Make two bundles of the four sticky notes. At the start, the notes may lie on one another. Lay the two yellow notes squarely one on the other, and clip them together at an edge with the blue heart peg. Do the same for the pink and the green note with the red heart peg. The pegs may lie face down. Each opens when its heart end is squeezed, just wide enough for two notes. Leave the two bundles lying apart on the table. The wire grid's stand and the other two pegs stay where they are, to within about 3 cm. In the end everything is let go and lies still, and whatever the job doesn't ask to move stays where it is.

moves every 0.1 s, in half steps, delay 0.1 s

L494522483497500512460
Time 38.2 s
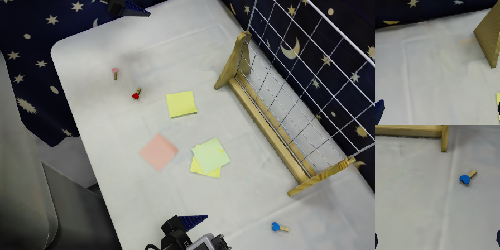C566 R519644255567558546557499418104e420581188 L478616386579559517522499402104e366589350

L488546468495500525460
L487566446489502547460
L481580436485502565460
L487568442485492565467
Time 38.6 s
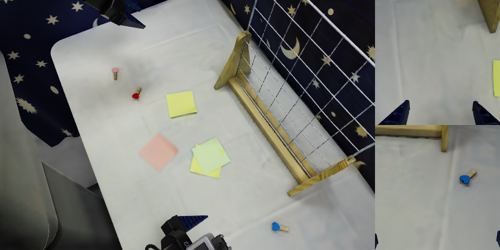C566 R519644255567558546557499418104e420581188 L474628378560579513524498403051e374590357

L488562449485480563483
L492550458482462552500e630504554
L494542466480446542500e603478553
L489542471481440537500
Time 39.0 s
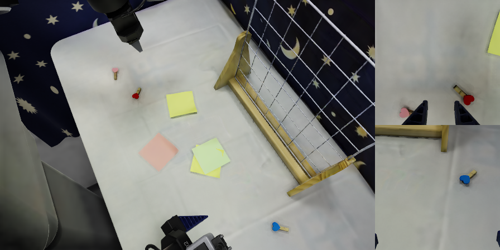C566 R519644255567558546557499418104e420581188 L471641368520598508547498412026e399592372

L487544470478438534500
L487552462486432517500e520506498
L486562457497426505500e487522479
L483560453499444502500
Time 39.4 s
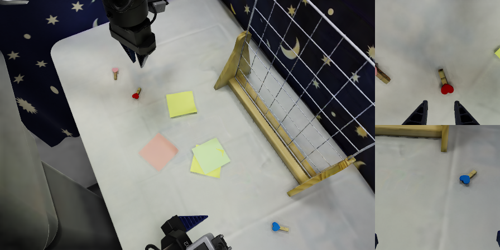C566 R519644255567558546557499418104e420581188 L468650361501600501584500446026e408590375

L486550457497460501500
L492526474497480501500
L495508488e499492509
Le503488515
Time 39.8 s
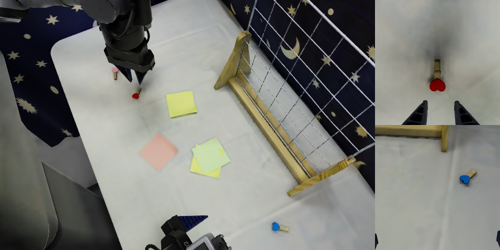C566 R519644255567558546557499418104e420581188 L466659355500600500595500468026e405595370

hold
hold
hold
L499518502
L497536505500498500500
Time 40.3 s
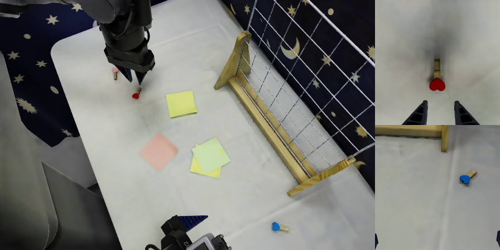C566 R519644255567558546557499418104e420581188 L466659355500600500595500468026e405593372

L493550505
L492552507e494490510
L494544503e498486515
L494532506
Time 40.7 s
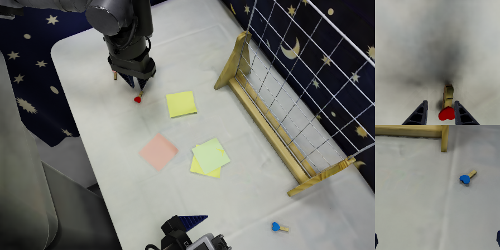C566 R519644255567558546557499418104e420581188 L465668356500600500595500469026e403593372

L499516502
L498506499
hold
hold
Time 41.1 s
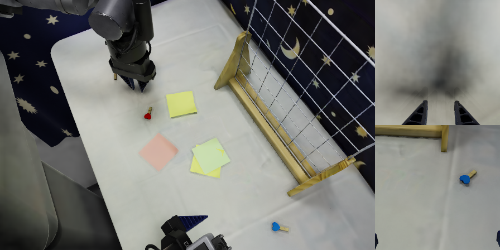C566 R519644255567558546557499418104e420581188 L465671357500600500595500469026e404593372

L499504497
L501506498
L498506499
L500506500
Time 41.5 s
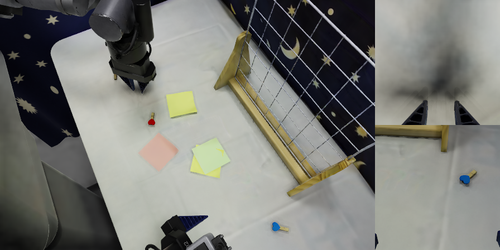C566 R519644255567558546557499418104e420581188 L465672356500600500595500469026e404593372

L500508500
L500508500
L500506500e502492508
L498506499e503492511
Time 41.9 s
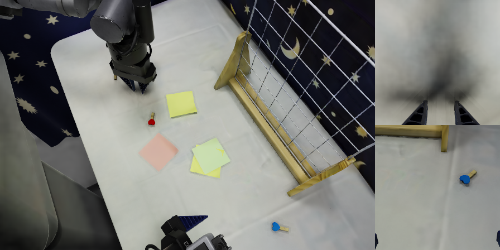C566 R519644255567558546557499418104e420581188 L465673356500600500595500469026e404593372

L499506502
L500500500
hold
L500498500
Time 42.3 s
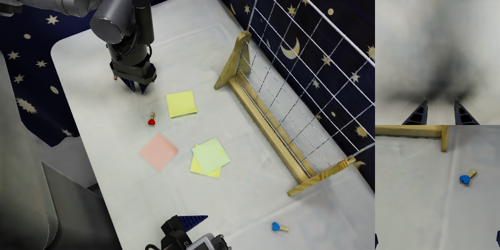C566 R519644255567558546557499418104e420581188 L465673356500600500595500469026e404592373

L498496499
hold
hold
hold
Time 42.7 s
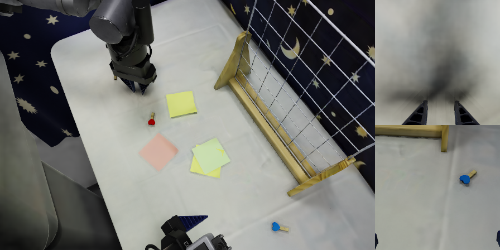C566 R519644255567558546557499418104e420581188 L465673356500600500595500469026e404592373

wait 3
L500478500
L500454500
L522446469501488498500
L539452437501476498500
L548466412499474497500e561520482
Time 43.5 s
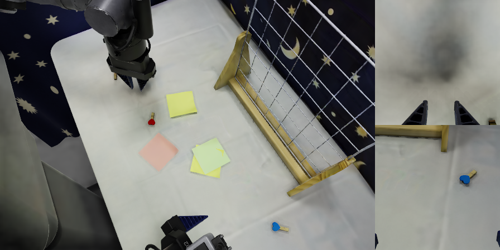C566 R519644255567558546557499418104e420581188 L467665352499600500597501476026e407592373

L547478414499472497500e568516479
L538486430498482499500
L528490447500490500500
L514496476
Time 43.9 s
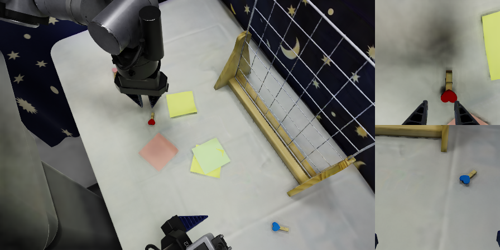C566 R519644255567558546557499418104e420581188 L475660337500600500600500493026e418596369

L506498490e513490510
Le505488515
hold
hold
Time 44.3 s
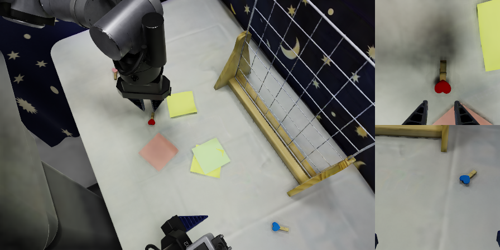C566 R519644255567558546557499418104e420581188 L476660334499600500600501494026e421596368

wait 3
L502516504
L502530508
L497542510e495490513
L496546511e496488514
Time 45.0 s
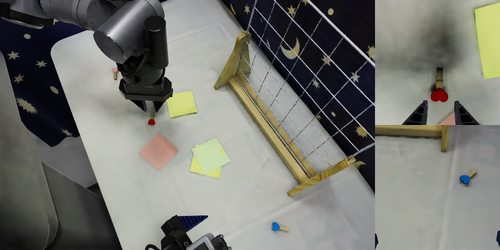C566 R519644255567558546557499418104e420581188 L477664335500600500600500494026e420596368

L497538512
L497528505
L497522501
L497518498
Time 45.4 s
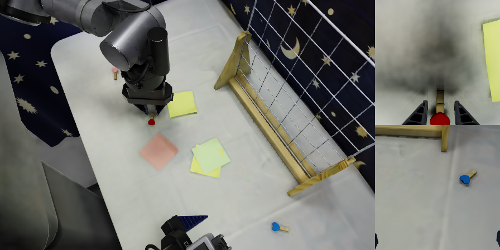C566 R519644255567558546557499418104e420581188 L476671337500600500600500494026e420595370

L498510499e500494507
L498504499e502492508
hold
hold
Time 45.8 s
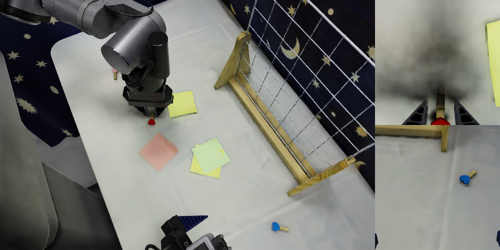C566 R519644255567558546557499418104e420581188 L476673336500600500600500494026e421595370

hold
L499500502500500500479
L500500500500500500479
L500500500500500500491
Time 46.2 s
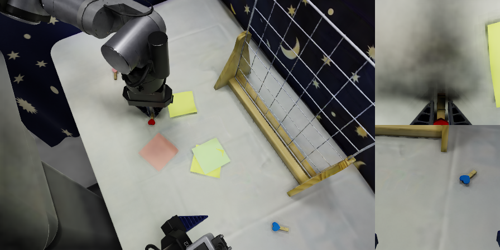C566 R519644255567558546557499418104e420581188 L476673337500600500600500494011e421595370

hold
hold
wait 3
L498484499500522500500
L497470498500544500500
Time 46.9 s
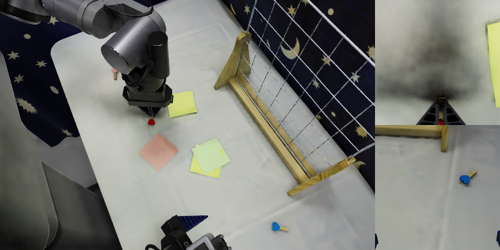C566 R519644255567558546557499418104e420581188 L476672336499600500600501491007e421594371

L497472494501562498500
L492484486501574498500
L489492482500576500500
L489494482500576500500
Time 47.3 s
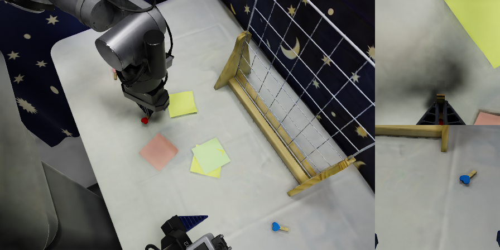C566 R519644255567558546557499418104e420581188 L475668334500600500585500447007e424590374

L490496485500576500500
L490498485500576500500
L492498486501574498500
L490498485501574498500
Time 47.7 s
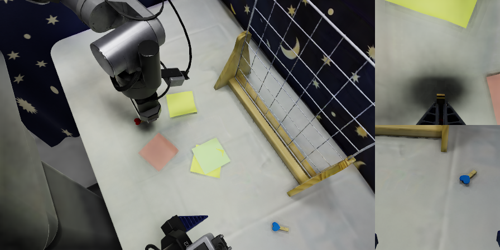C566 R519644255567558546557499418104e420581188 L473667331500600500543500410007e429586376

L490500485500576500500
L490500485500576500500
L490502485500576500500
L489502482500576500500
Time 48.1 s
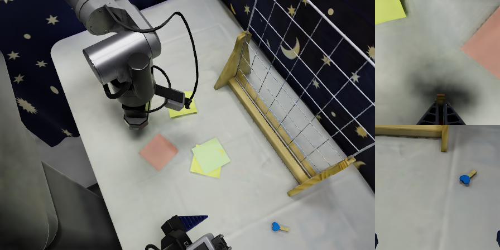C566 R519644255567558546557499418104e420581188 L471668328500600500487500401007e434584376

L489508482500574500500
L490512481498576499500e511504493
L493520489500562500500e505508491
L495526493500546500500
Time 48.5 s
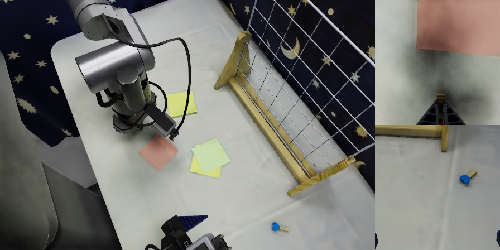C566 R519644255567558546557499418104e420581188 L469670325500600500437500422007e437582376

L499518497500524500500
L501506498500506500500
hold
hold
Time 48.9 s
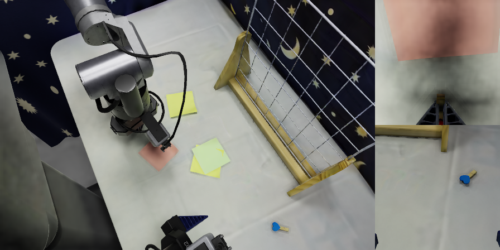C566 R519644255567558546557499418104e420581188 L468672324500600500426500433007e438583375

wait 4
L500500500500500500520
L500500500500500500520
L500500500500500500512
hold
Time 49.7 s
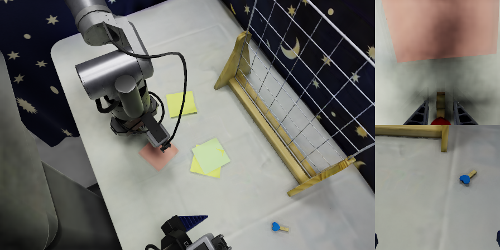C566 R519644255567558546557499418104e420581188 L468672324500600500426500433025e437583375

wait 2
L500478500494500494500
L500456500488500489500
L496456507470500471500
L491468508453500457500
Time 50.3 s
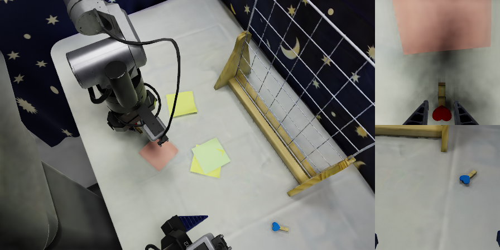C566 R519644255567558546557499418104e420581188 L469667324508599492426501433025e431578380

L469484521451498460500
L468494523453498461500
L477502519475498479500e423460509
L483506513493498496500e469488501
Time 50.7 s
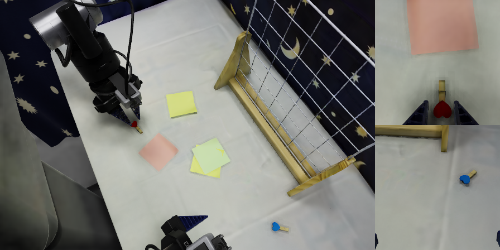C566 R519644255567558546557499418104e420581188 L466664327535586462425501433025e405565390

hold
L500500504
L500500504
L500500504
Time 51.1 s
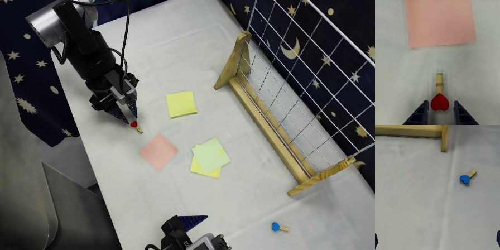C566 R519644255567558546557499418104e420581188 L465664327536585460426500433025e402564390

hold
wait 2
R499500502e502502501
R499504509505502503500e504506500
R497506521511504509500e511512502
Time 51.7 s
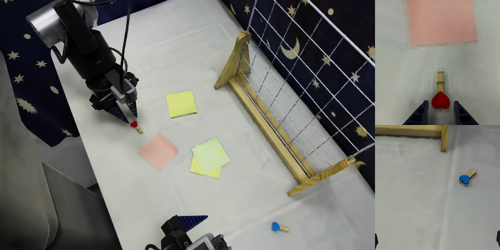C566 R519644255567558547557500418104e420582188 L465664328536585460426500433025e402563390

R495510532514504512500e518518501
R495512541518504517500e522524501
R492516551521506519500e528528504
R490516557524508523500e532530505
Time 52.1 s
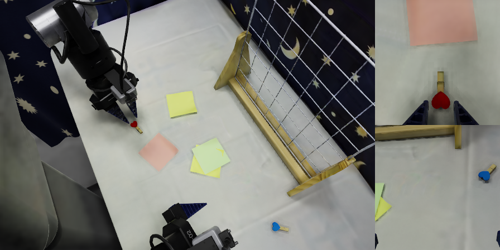C566 R518646262563559551553515417104e424586188 L465664328536585460426500433025e402563390

R483518566525506528500e538532506
R481514572527506529500e543536509
R478514578527506534500e547536511
R474514582526506538500e554538515
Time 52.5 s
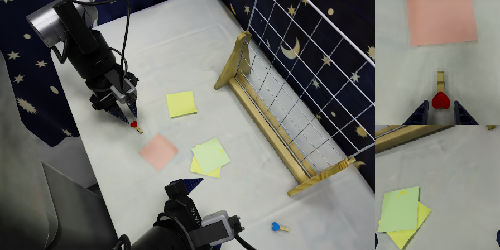C566 R514650276554561559542542419104e432592190 L465664328536585460426500433025e402563390

R469512586525504540500e557538517
R463510585523504541500e561536519
R459508583519504543500e566534522
R455508582515502546500e571532525
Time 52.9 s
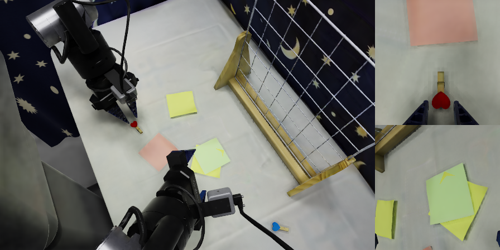C566 R507652293537563568520566428104e443600193 L465664328536585460426500433025e402563390

R452506576510502547500e574530529
R449504568505502547500e574524531
R448504562500500544500e575520534
R449506552497500542500e575514534
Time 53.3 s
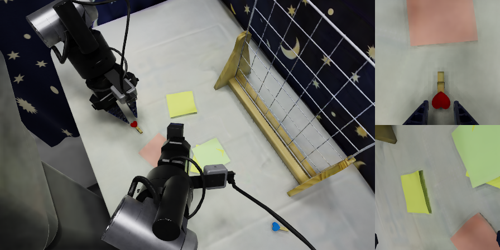C566 R496653308516568572493573432104e458605199 L465664328536585460426500433025e402563390

R450506543490502541500e576510537
R454510531484504539500e575504539
R458508524482504536500e574500540
R462510513478504531500e570494538
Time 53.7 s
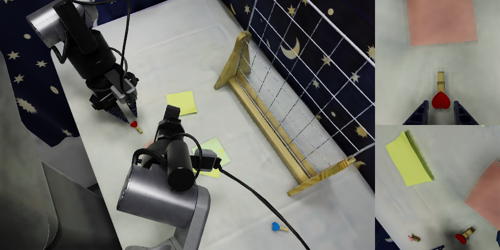C566 R486654316495575566469562428104e473607207 L465664328536585460426500433025e402563390

R469510505475506527500e568490539
R478510499473506523500e565486540
R486512492473508519500e560484539
R494510487470510515500e555480536
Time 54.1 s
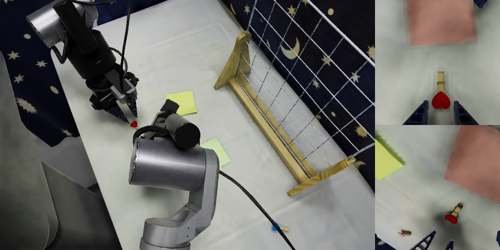C566 R479656317482584552453539421104e487605215 L465664328536585460426500433025e402563390

R498510483470512513500e552478537
R505508484472512509500e549478535
R508508479472512505500e542478531
R512506479474512501500e539478529
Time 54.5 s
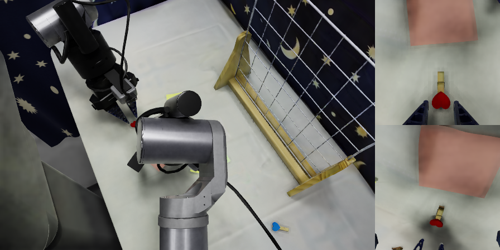C566 R478657314478591535443517420104e497601222 L465664328536585460426500433025e402563390

R514504480478512501500e534478524
R517502482479512500500e529480521
R516502484482510499500e523482520
R510500490487506499500e518486517
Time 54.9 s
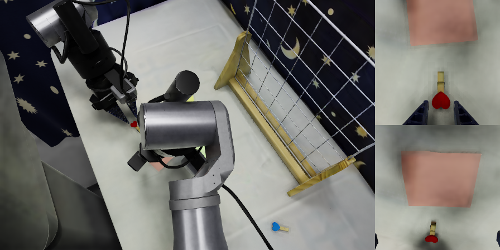C566 R481658310479595522436504424104e503597227 L465664328536585460426500433025e402563390

R509502492491504499500e512490511
R507500495494504499500e506494506
R503500495e503498502
R501500498
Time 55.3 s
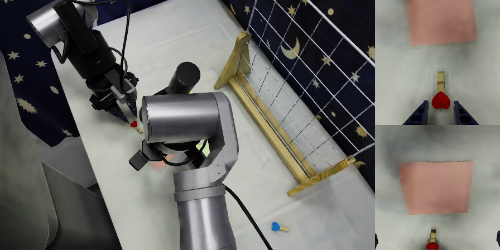C566 R482658308480597517433500426104e506595229 L465664328536585460426500433025e402563390

hold
hold
hold
R500520500500500500485
R500540500500498500485
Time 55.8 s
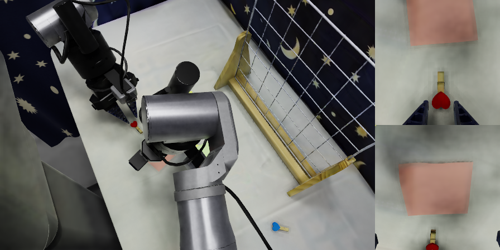C566 R483658309481597517433500426101e506595230 L465664328536585460426500433025e402563390

R497558498500498500492
R498562499
R498552496
R499538497
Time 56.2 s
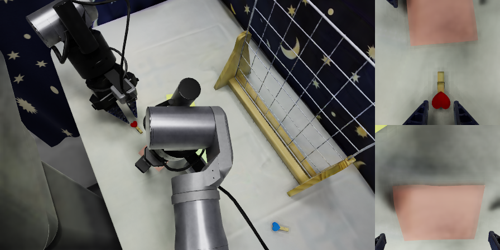C566 R483669309481597518434501425090e503597229 L465664328536585460426500433025e402563390

R498524499
R498516499
R498508499
R498504499
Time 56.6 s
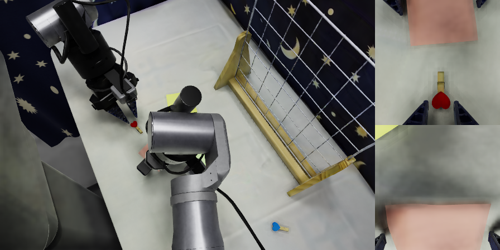C566 R483673309481597517434500425090e502598229 L465664328536585460426500433025e402563390

R498504499
R498504499
R498504499
R498504499
R499504497
R499504497
R499502497499500502478 L500516500500498500475
R499502497499500502478 L500532500500498500475
R503502499498500499487 L499530497500498500487
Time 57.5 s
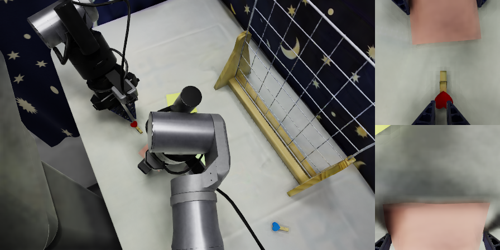C566 R482673309480596517434500425078e502598229 L466666328536585461426500432006e402564390

R503502499498500499491 L497520498
R497486505503508502491 L498512496
R491468511506514506491 L499510497
R481480521508514507490 L499510497
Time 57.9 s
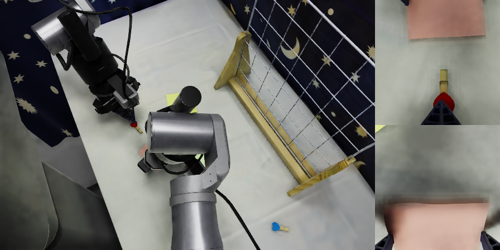C566 R482672309480596519431500427076e501598229 L466670329537585462427501432000e402567389

R477500528508512507490 L498510496
R481506517504508505490 L496508495
R494502503 L496508495
L496506495
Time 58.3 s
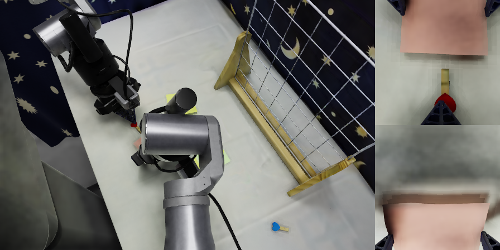C566 R479671313478595524426500433076e499600228 L466671329537585462427501432000e402568389

R497496501 L497502494
R499496502 L497502494
L497502494
L497502494
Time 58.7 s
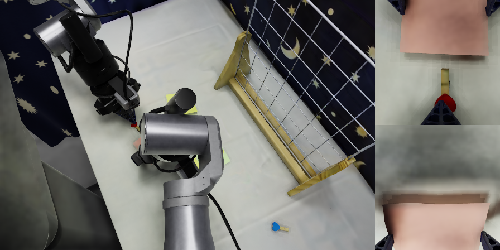C566 R479671313478595524426500433076e499600228 L466671329537585462427501432000e402569389

L497502494
L497502494
L497502494
R494506506 L497502494
R490512510501498498490 L499502495
R486510513 L499502495
R490504510 L497502494
R492500509 L497502494
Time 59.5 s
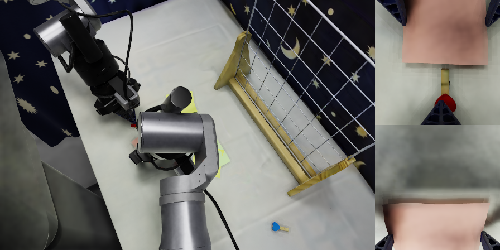C566 R477672314478595524427501432076e498601230 L466671329537585462427501432000e402569389

R492502509 L497502494
R493504505 L497502494
R496504502 L497502494
Re508494502 L497502494
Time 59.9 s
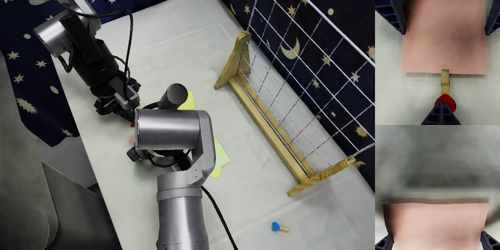C566 R476672316478595524427501432076e498601231 L466671329537585462427501432000e402569389

Re508494502 L497502494
L497502494
L497502494
L497502494
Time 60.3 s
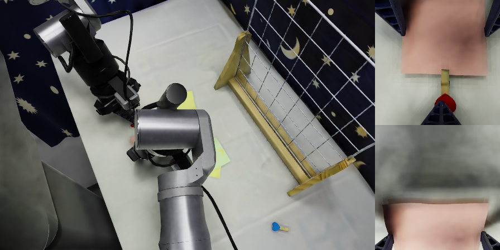C566 R476672316479595524427501432076e498600231 L466671329537585462427501432000e402569389

L497502494
L497502494
L497502494
L497502494
L497502494
R500500500500500500514 L497502494
R500500500500500500513 L497502494
R500500500500500500509 L497502494
L497502494
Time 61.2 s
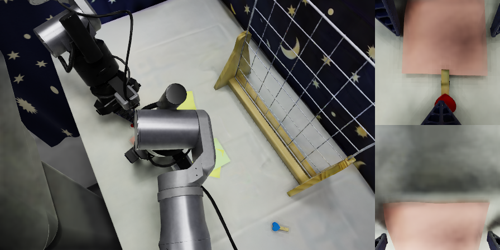C566 R476672316479595524427501432088e499600231 L466671329537585462427501432000e402569389

L497502494
L497502494
R504474498 L497502494
R506448497 L497502494
R552446491499510497500 L497502494
R592458481498518496500 L497502494
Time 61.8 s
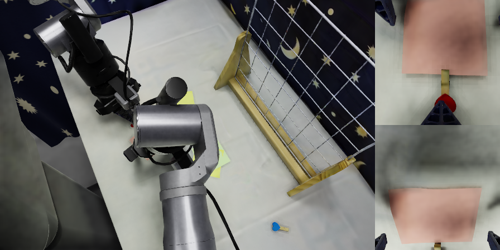C566 R477666315479595524426500433088e501598230 L466671329537585462427501432000e402569389

R619470474496524495500 L497502494
R621476475497526498500 L497502494
R621482471495526497500 L497502494
R616484470495524497500 L497502494
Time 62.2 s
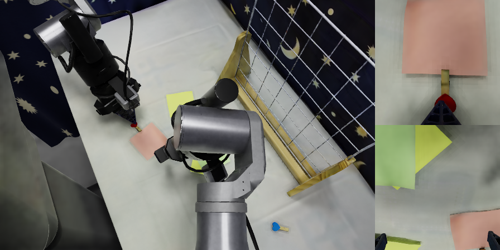C566 R500661310484596524415499447088e507594225 L466671329537585462427501432000e402569389

R589486478497516498500 L497502494
R567490483497510498500 L497502494
R533494491 L497502494
R514498496 L497502494
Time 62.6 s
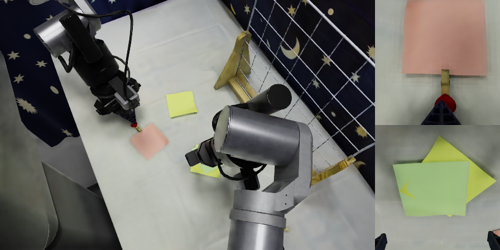C566 R516658306488597523410499456088e511590223 L466671329537585462427501432000e402569389

L497502494
L497502494
L497502494
L497502494
L497502494
L497502494
R498518499501498498500 L497502494
R497536501 L497502494
R491552499499496502500 L497502494
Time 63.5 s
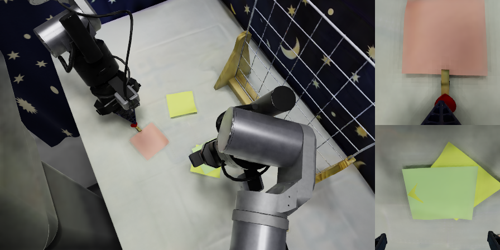C566 R517660306489597523411501455088e511590223 L466671329537585462427501432000e402569389

R493554500 L497502494
R495546497 L497502494
R495536497 L497502494
R496524500 L497502494
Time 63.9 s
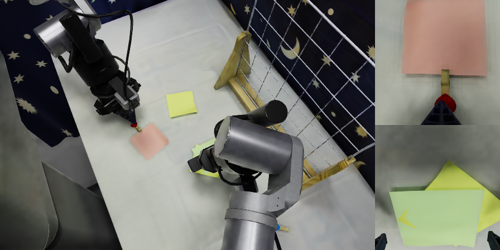C566 R517669306488597523411500454088e509592224 L466671329537585462427501432000e402569389

R496516500 L497502494
R498510499 L497502494
R498506499 L497502494
L497502494
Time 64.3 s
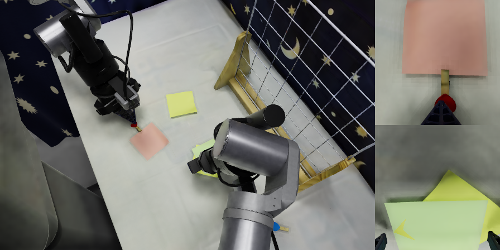C566 R516672306488597523411500454088e508593225 L466671329537585462427501432000e402569389

L497502494
L497502494
L497502494
L497502494
L497502494
R500500500500498500479 L497502494
R500500500500498500479 L497502494
R500498500500500500488 L497502494
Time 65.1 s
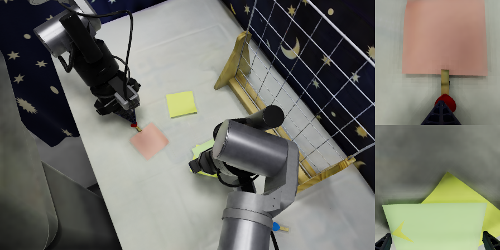C566 R516672306488597523412500453077e508593225 L466671329537585462427501432000e402569389

R500498500500500500493 L497502494
R500498500500500500493 L497502494
R500500500500500500493 L497502494
L497502494
L497502494
R495478501500498500490 L497502494
R486456504500496500490 L497502494
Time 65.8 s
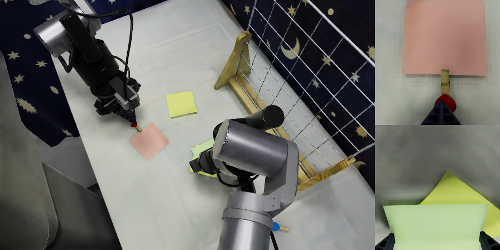C566 R516672306487597522412499453074e508593225 L466671329537585462427501432000e402569389

R448464514501490498490 L497502494
R411482518501484498490 L497502494
R382496520498476499490 L497502494
R381498522498474499490 L497502494
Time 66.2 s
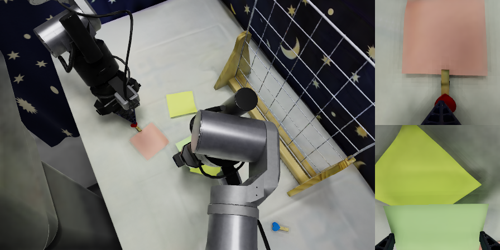C566 R503666308487597521416500446074e507594226 L466671329537585462427501432000e402569389

R386500522498476499490 L497502494
R397502519498480499490 L497502494
R428514512498488499490 L497502494
R459524507500492500490 L497502494
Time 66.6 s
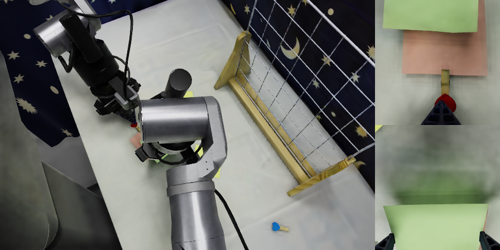C566 R482666312485597518425500434074e503597232 L466671329537585462427501432000e402569389

R484518500 L497502494
R496508500 L497502494
R500502500 L497502494
L497502494
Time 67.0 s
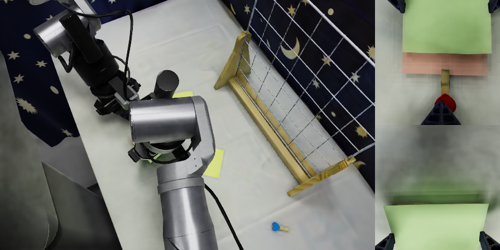C566 R478669313484597517427500432074e501598233 L466671329537585462427501432000e402569389

L497502494
L497502494
L497502494
L497502494
R497504505500502500509 L497502494
R493508508 L497502494
R492512507 L497502494
R495512504 L497502494
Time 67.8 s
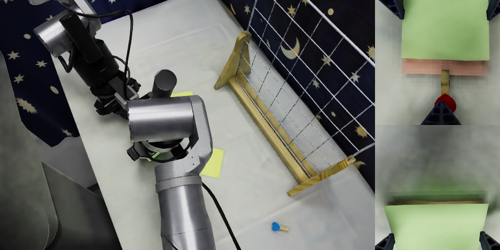C566 R478670314485597517426500432075e500599234 L466671329537585462427501432000e402569389

R495508504 L497502494
R495504504 L497502494
R494500506e510492510 L497502494
R495500504e512490511 L497502494
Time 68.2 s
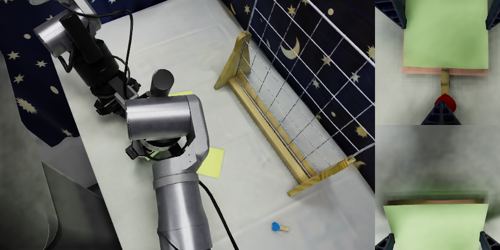C566 R476671315484597517426500433075e499599236 L466671329537585462427501432000e402569389

R500500504 L497502494
R497500505 L497502494
R495502504502500504500 L497502494
R498504503508500507500 L497502494
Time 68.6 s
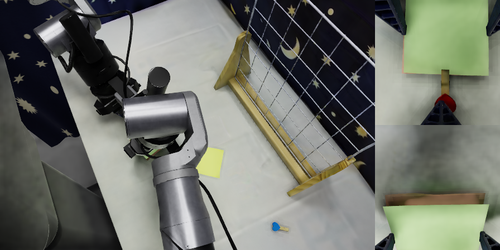C566 R475671316484597517426500432075e500598236 L466671329537585462427501432000e402569389

R498504503510500510500 L497502494
R498502503510500510500 L497502494
R499500502506500506500 L497502494
L497502494
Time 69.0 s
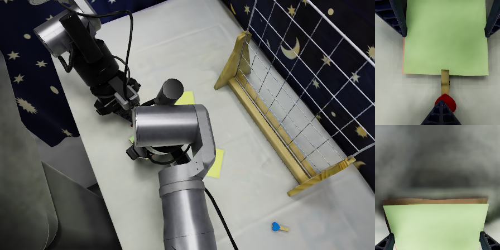C566 R475672316479595523427500432075e501599233 L466671329537585462427501432000e402569389

L497502494
L497502494
L497502494
L497502494
L497502494
L497502494
L497498494
L497496494
L495486497
L492478502
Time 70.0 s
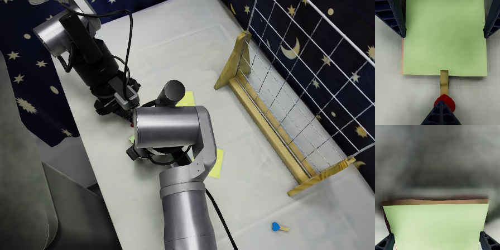C566 R475672316478595523427500432075e501599232 L465671328537585462427501432000e402568389

L496484502
L500494500
hold
hold
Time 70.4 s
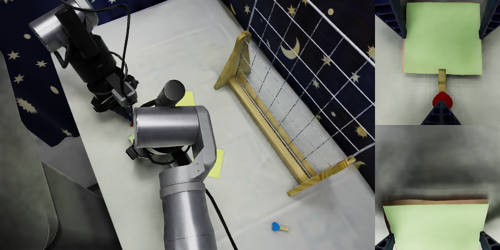C566 R475671316478595524427500432075e501599232 L465668329537585461427501432000e401566389

hold
R500502500500500500515 L511484497505480507540
R500502500500500500515 L523466497509460512540
R505474496500500500508 L542466483510446515540
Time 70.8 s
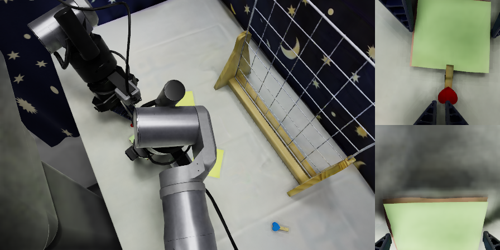C566 R475672316478595523427500432084e501598232 L466667330537587468435500424020e402569388

R511448493500498500500 L551480483511436520540
R552454470498492496500 L555484481509432521540
R585472445495486493500 L552488486508432523530e575594430
R606488432493484492500 L547492490505432524514e579578428
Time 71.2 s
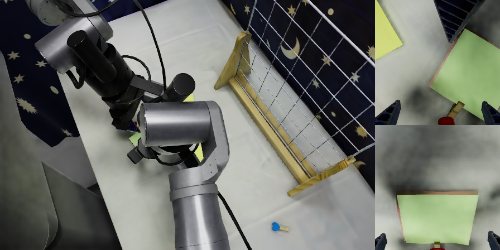C566 R481665311478595521430499429089e505595229 L475663328531595492477500403079e411585379

R605490434493482492500 L546492492500432523500
R611494428493480489500 L545492494497432526500
R610494430491478488500 L545494494495430525500
R610494430491478488500 L545494494491430523500
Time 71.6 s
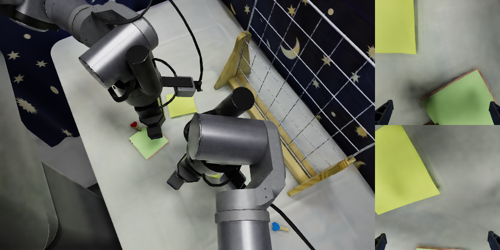C566 R503663296482598513442500418089e514587221 L484662326513599503528500404088e428596366

R608492429494478487500 L542494492489432524500e571488474
R609494427492478486500 L545494494484430523500e564478486
R608494429492478486500 L551492495484430521500
R608492429495480488500 L552494491479430516500
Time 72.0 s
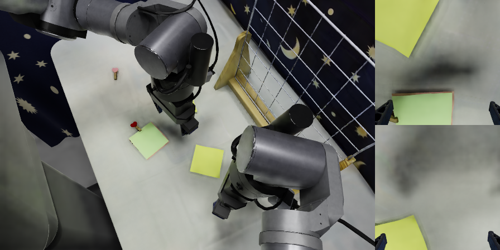C566 R525662282490599505458500409089e519579216 L492660324496600496572500430088e441595359

R608492426495482488500 L553492489478430515500
R605492431495484488500 L554492487480440511500e531478502
R599494437498486492500 L554492487483450506500e529474510
R577494450499492495500 L530498501494476503500
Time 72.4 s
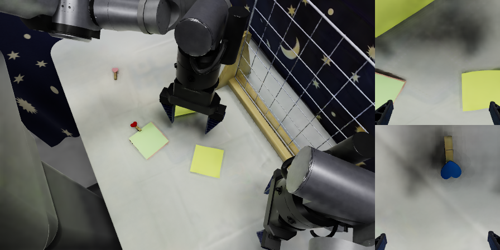C566 R546661267497600500473500404089e522573212 L503659321493597477596500471088e447593356

R560494461499498495500 L509500501497494501500
R530496485
R510498494 Le502492508
Le502492508
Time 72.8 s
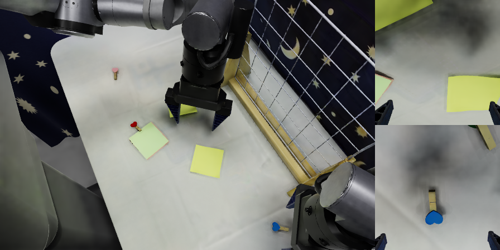C566 R555661260500600499475499403089e522571211 L506658321494597475597500477088e448592357

hold
hold
hold
hold
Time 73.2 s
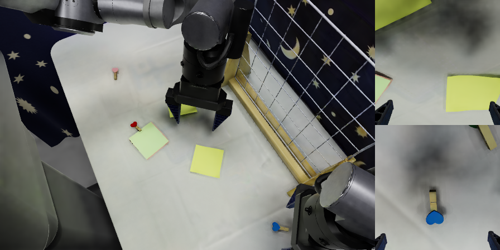C566 R555660261500600500475500403089e522571211 L506658322494597475597500477088e449591358

hold
hold
hold
hold
R506514501500498500460
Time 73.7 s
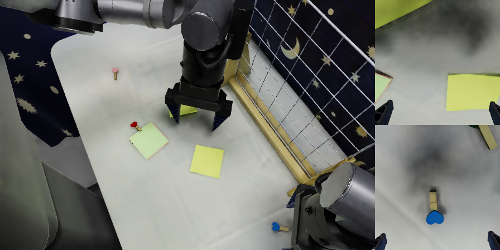C566 R555660261500600500475500403089e522571211 L506659321494597475597500477088e449591358

R511530502500496500460
R512542500500494500460
R513546498500494500470
R506538497497496501482
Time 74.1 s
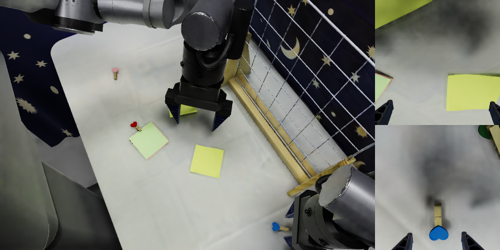C566 R558666261500600501479501402038e522573214 L506659321494597475597500477088e449591358

R500530496497498501494
R500520500
R499518497
R499512497
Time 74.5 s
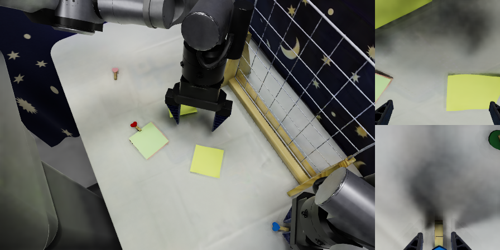C566 R558671261500600500480500402026e521575218 L506659321494597475597500477088e449591358

R498506496
R498504499
hold
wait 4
R500500500500500500479
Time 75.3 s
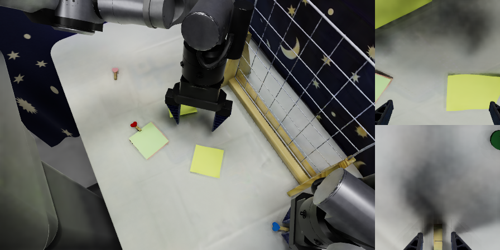C566 R558673261500600500480500402026e521576218 L506659321494597475597500477088e449591358

R500500500500500500479
R500500500500500500491
hold
hold
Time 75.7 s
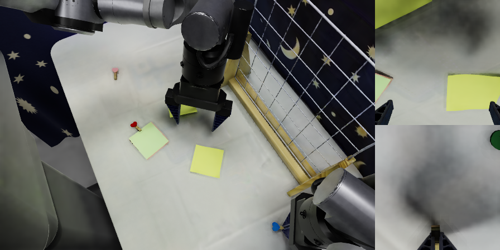C566 R558673261500600500480500402006e521576218 L506659321494597475597500477088e449591358

hold
R500500500500500500506
hold
R488478500500494500500
R478456501500486500500
R443462506500458500500
R408480511502434501500
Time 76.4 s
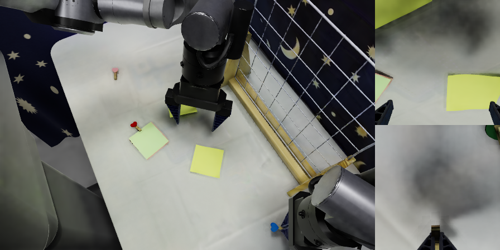C566 R555668261500600499489499401006e521574214 L506659321494597475597500477088e449591358

R393494510501424503500
R404498509500424500500
R412498516500422500500
R415498523500422500500
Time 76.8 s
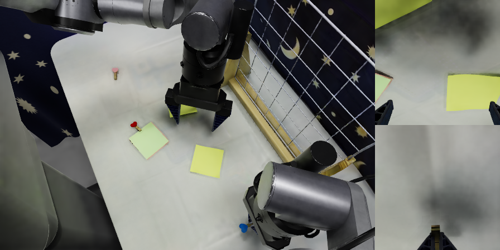C566 R536666263500600500542500409006e520573209 L506659321494597475597500477088e449591358

R423498534500422500500
R422498543500422500500
R428498553500424500500
R429498563500422500500
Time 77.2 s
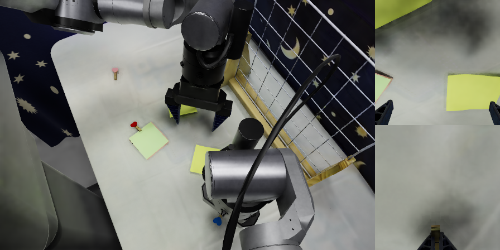C566 R520666271500600500585500447006e521575214 L506658321494597475597500477088e449591358

R433506568500430500500
R435514569500440500500
R464528539500464500500
R491536511500486500500
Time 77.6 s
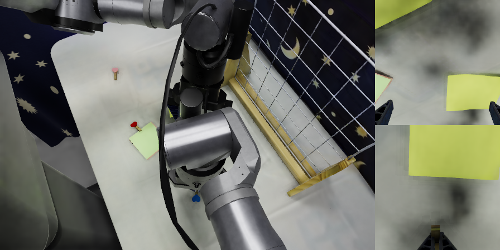C566 R506669284500600501600500491006e520578227 L506658321494597475597500477088e449591358

R505524496
R498506499
hold
hold
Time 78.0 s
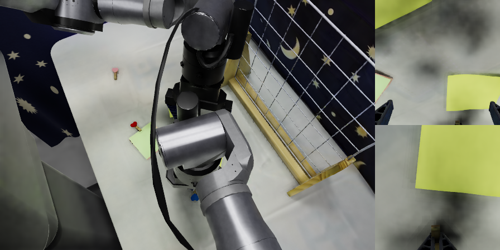C566 R506672285500600500600500495006e519580229 L506658321494597475597500477088e449591358

R500500500500500500520
R500500500500500500520
R500500500500500500513
hold
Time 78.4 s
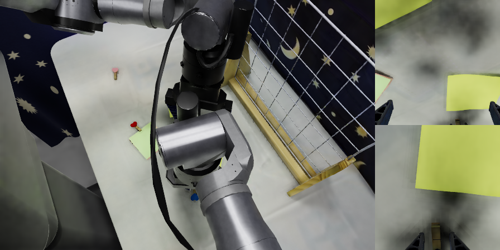C566 R506672285500600500600500495025e519580229 L506658321494597475597500477088e449591358

hold
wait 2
R500478500507500500500 L509500480
R500456500514500499500 L519500463
R501456494540500498500 L531500439
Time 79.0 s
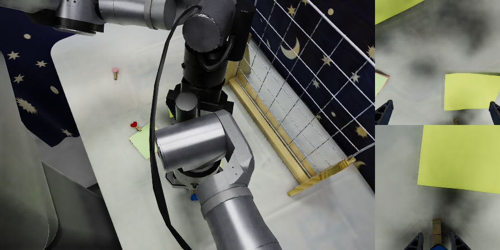C566 R506670284500600503600500495026e519578224 L507658319494597475597500477088e450591357

R496468486565500496500 L536502430e549478464
R489484463565500499500 L533500436e545474470
R483494462562498501500 L525502457
R491502472532500500500 L511502476
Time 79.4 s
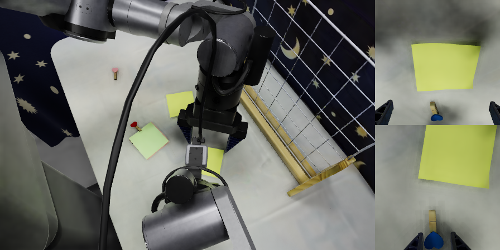C566 R507664282503589546600499495026e516572197 L514658307494597475597500477088e458588350

R492504482 L502500492
R498496503
hold
hold
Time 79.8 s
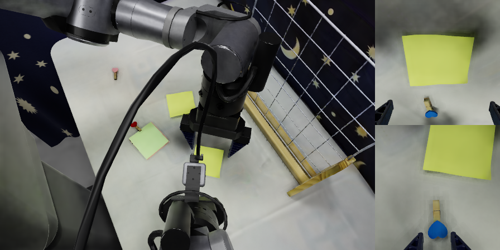C566 R506664279503585553600500495026e511570188 L515658304494597475597500477088e459587348

hold
L497520501
L496540500
L491556495
L491560495
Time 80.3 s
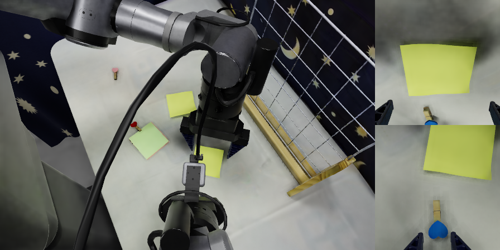C566 R505664279503585553600500495026e511570188 L515663305495597475597500477088e459588347

L493550496
L495538497e507496495
L497524498e509492501
L499516506
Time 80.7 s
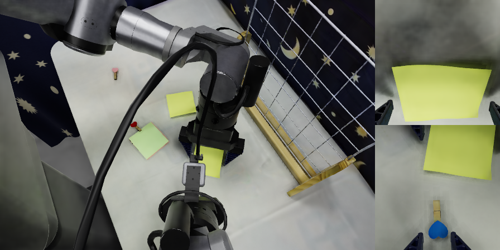C566 R505664279503585553600500495026e511570188 L513672303494596474597500477088e459589345

L501506503
hold
hold
hold
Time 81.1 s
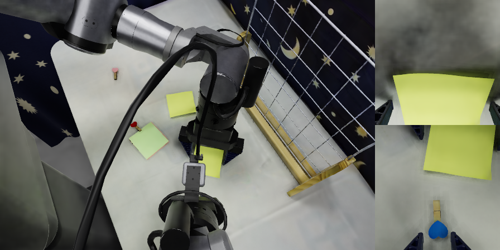C566 R505664279503585553600500495026e511570188 L513673304494597475597500477088e459589345

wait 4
R501516503500496500474 L500502500500500500479
R501532505500492500474 L500502500500500500479
R502530504499496502487 L500502500500500500487
R502518501 L501502498500500500492
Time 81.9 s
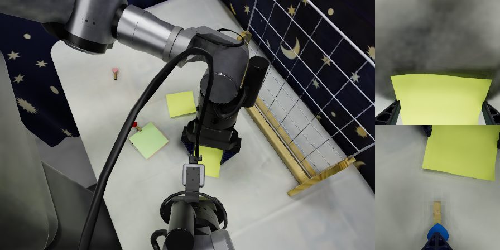C566 R506668280501585553600500498000e511571189 L513673304494597475597500477075e459589346

R499512502 L499486497500496500492
R499510502 L495470497497490501492e494492531
R498510499 L473474487493480500490e469508546
R498510499 L455486481491472499490
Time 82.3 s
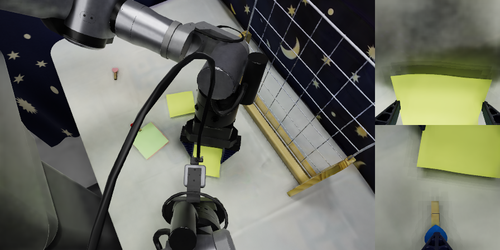C566 R506670280501585553600500497000e511573190 L512670304495596473599501484075e458589348

R498510499 L457504478490478501490
R497510501 L477514484493486500490
R497506501 L491510492497494501490
R497504501 L496502500
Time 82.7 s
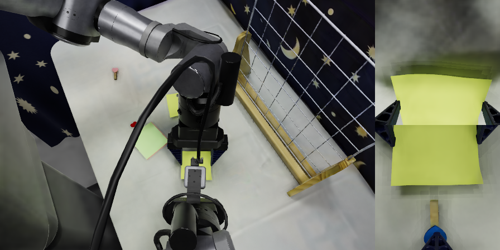C566 R506671280501585553600500497000e511573190 L506671300499595468600501498075e450593354

hold
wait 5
L498506492
L497512485499498497490
L496510479
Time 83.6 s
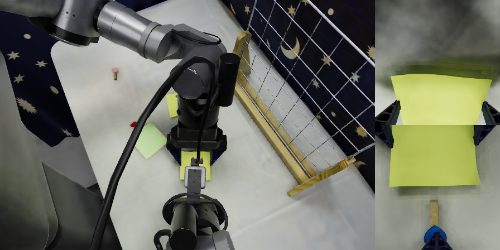C566 R506671280501585553600500497000e511573190 L506671300499595468600500498075e449593354

L497504482
L501500482
L500502484
L499502490
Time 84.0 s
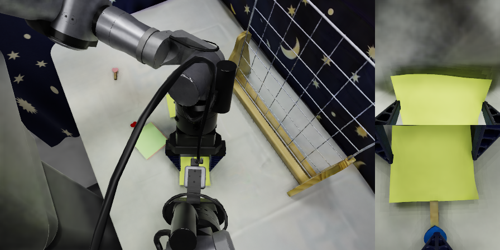C566 R506671280501585553600500497000e511573190 L505672297500595468600500499075e449594352

L500504496e508492502
L501504498e508492502
L501502503
hold
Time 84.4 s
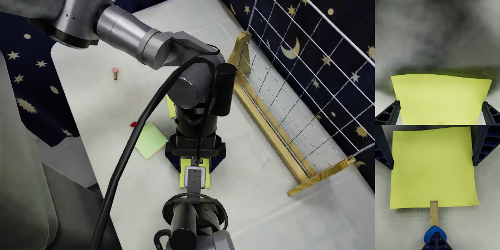C566 R506671280501585553600500497000e511573190 L505673296500595468600500499075e450593353

hold
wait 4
L500500500500500500514
L500500500500500500514
L500500500500500500511
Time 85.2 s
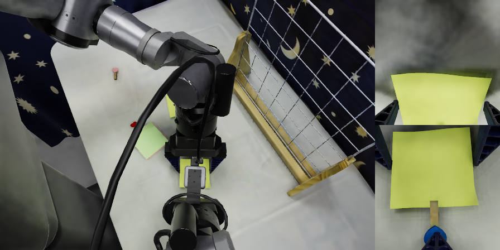C566 R506671280501585553600500497000e511573190 L505673296500595468600500499082e450593353

hold
hold
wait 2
L499476502
L500452504
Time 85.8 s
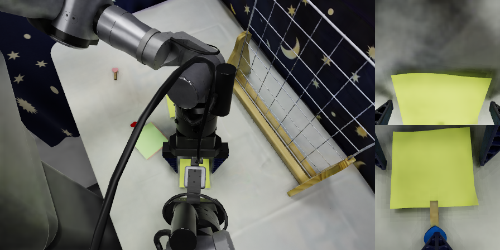C566 R506671280501585553600500497000e511573190 L505672296500595468600500499088e449593354

L496448544502496501500
L487458583503492499500
L481476609504488500500
L478482610504486500500
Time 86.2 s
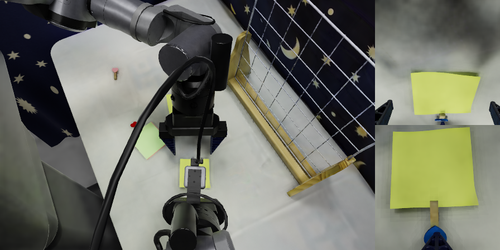C566 R506671280501585553600500497000e511573190 L503663308501595469600500504088e445590362

L478486614504484500500
L478486614504484500500e444490544
L479486608503486502500e449490535
L480486602503488502500
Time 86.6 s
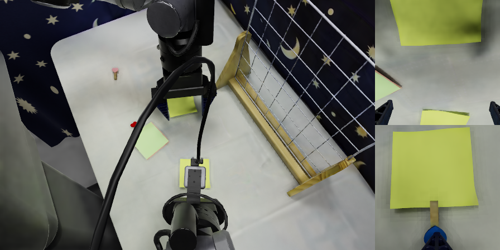C566 R506671280501585553600500497000e511573190 L499660332504596473599500514088e435586373

L485490582502492501500
L487494562502494501500
L493498528
L498500508
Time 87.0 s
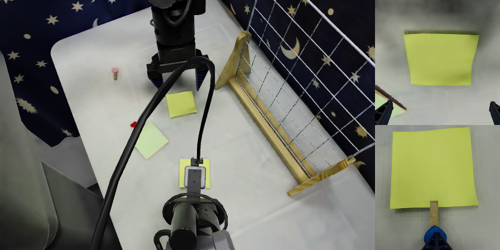C566 R506671280501585553600500497000e511573190 L496658347505597475598500520088e429583378

hold
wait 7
L499520497
L501540494
L498554492500502500500
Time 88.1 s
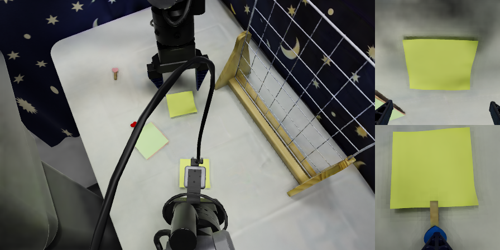C566 R506671280501585553600500497000e511573190 L496661347505597475598500520088e429584378

L498558492
L498550496
L498538499
L499524502
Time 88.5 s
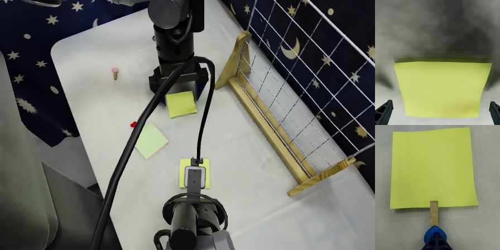C566 R506671280501585553600500497000e511573190 L496671345505597475598500519088e430588374

L498516499
L500506500
hold
hold
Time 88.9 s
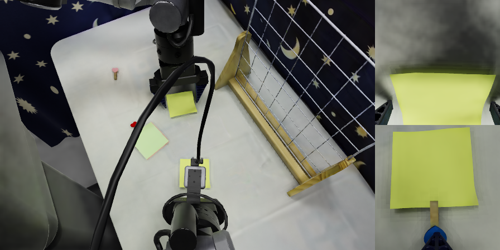C566 R506671280501585553600500497000e511573190 L496673346505597475598500519089e430589373

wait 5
L500504500500502500478
L500502500500502500478
L500500500
L500500500500500500504
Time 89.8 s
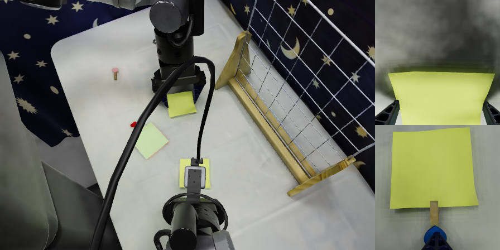C566 R506671280501585553600500497000e511573190 L496673345505596474598500519077e430589373

hold
hold
hold
hold
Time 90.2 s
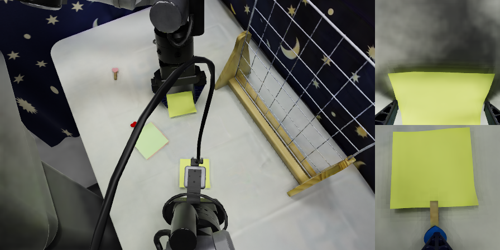C566 R506671280501585553600500497000e511573190 L496673345505596474598500519079e430589373

L500500500500500500488
L500500500500500500488
L500500500500500500491
L500500500500500500491
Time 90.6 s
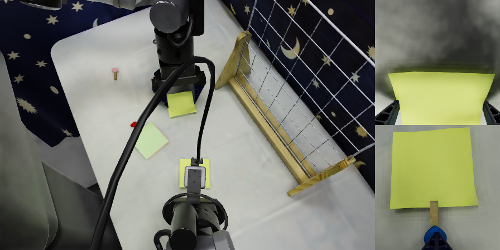C566 R506671280501585553600500497000e511573190 L496673345505596474598500519077e430589373

L500478496500500500491
L501456494
L512460459501506498490
L522474422503510499490
L523488393500516500490
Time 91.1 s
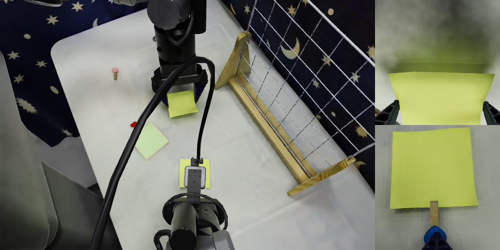C566 R506671280501585553600500497000e511573190 L497667339504597475598501517077e432588373

L524496394503516499490
L521500392503516499490
L521498392503518499490
L521500404502514501490e548518433
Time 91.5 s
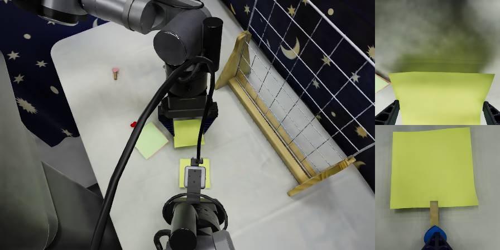C566 R506671280501585553600500497000e511573190 L502666317501597475600500506077e442591364

L520502410502510501490e543516433
L512514443502506501490
L508524470
L504520493
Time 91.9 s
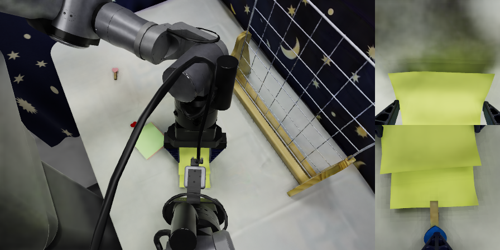C566 R506671280501585553600500497000e511573190 L505668301499597476600501500077e449594353

L502506497
hold
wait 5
L500502493500502500508
L500506488
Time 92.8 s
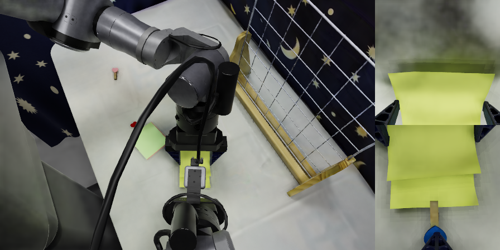C566 R506671280501585553600500497000e511573190 L505670300499597477600501499077e450594351

L500510488
L499512490
L499508490
L498502492
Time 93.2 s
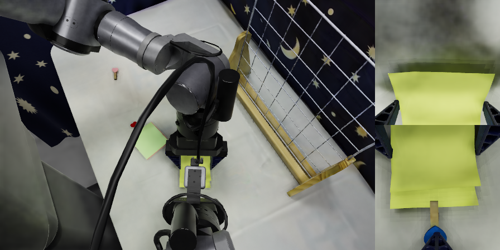C566 R506671280501585553600500497000e511573190 L506671298499597477600500498077e451594350

L498500492e507492508
L498500492e508490509
L499500497
L500500496
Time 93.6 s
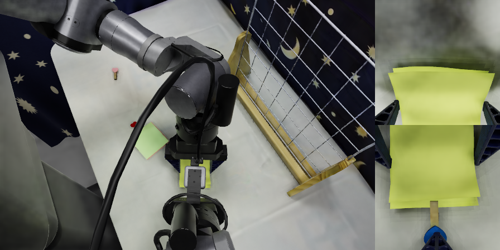C566 R506671280501585553600500497000e511573190 L505671296499597477600501498077e452593350

L499502495496500500500
L499502495489500498500
L498504499486498501500
L497506501486498501500e494498515
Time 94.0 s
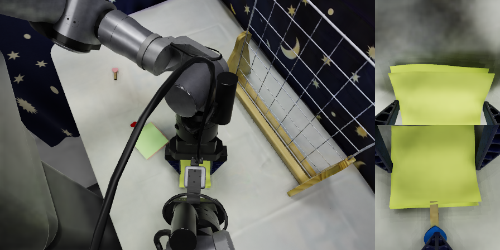C566 R506671280501585553600500497000e511573190 L506672295500596472600500498077e451594350

L499504502492498502500e497496512
hold
hold
hold
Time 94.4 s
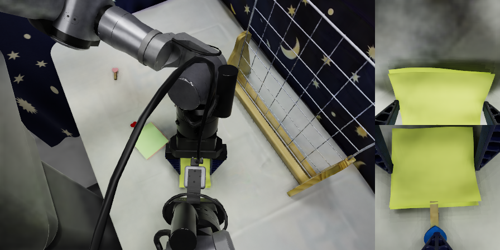C566 R506671280501585553600500497000e511573190 L505672295499595467600500499077e451593352

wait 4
R497500501
R497496501
R498486496
R498478492
R500486496
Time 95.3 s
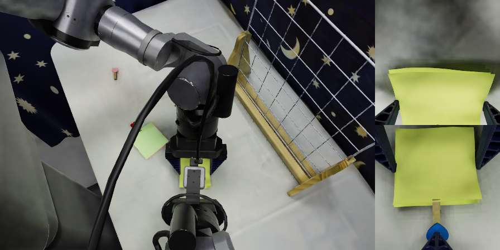C566 R506670279501585553600500498000e511572190 L505672295499595467600500499077e451593352

R501494503
hold
hold
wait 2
R502480497500500500540 L499500502500500500514
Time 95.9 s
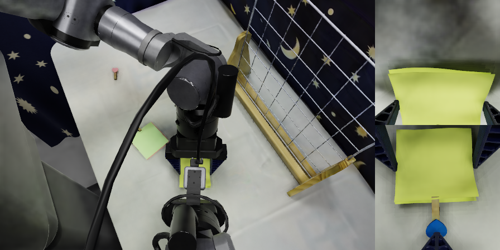C566 R506668279501585553600500498000e512570188 L505672295499595467600500499077e451593352

R503462490500500500540 L499500502500500500512
R522454462501500498540 L499478502500500500507
R533454438501498498540 L498454503
R540458426498500499540 L486438531
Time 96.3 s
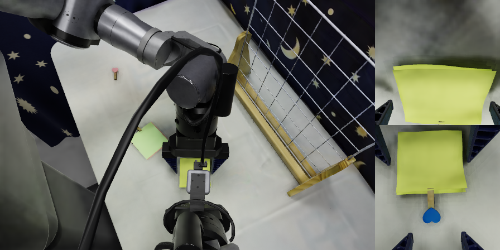C566 R508661273501585553600500498051e512562185 L505670295499595468600501499088e450593354

R537460429500500500531 L470436559
R529470443500500500515 L463446576
R523478456 L461452572
R509488480 L468464560
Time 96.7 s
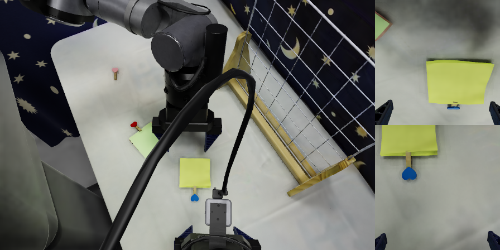C566 R515654261501585553600500498089e510546178 L499658308499595468600501499088e444589365

R505498491 L477474544
L488486521
L494496506
L498498496
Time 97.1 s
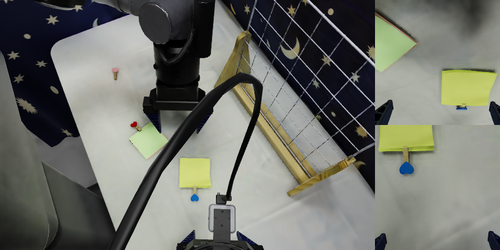C566 R516653259501585553600500498089e510544177 L495654315499595468600500499088e439587371

hold
hold
hold
hold
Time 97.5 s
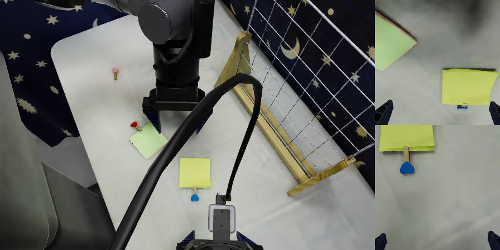C566 R516653259501585553600500498089e510544177 L495654315499595468600500499088e439587371

hold
hold
hold
hold
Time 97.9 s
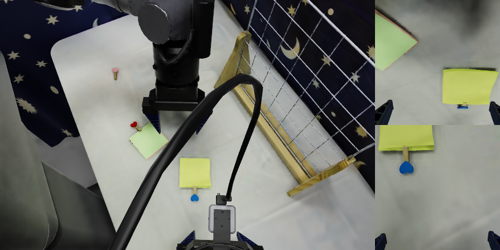C566 R516653259501585553600500498089e510544177 L495654315499595467600500499088e439587371

hold
hold
hold
hold
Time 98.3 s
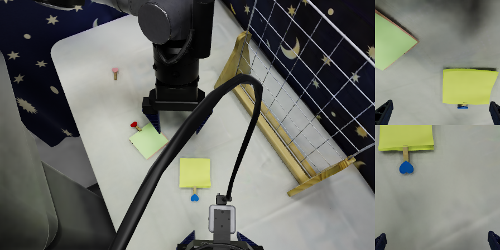C566 R516653259501585553600500498089e510544177 L495654315499595467600500499088e439587371

done
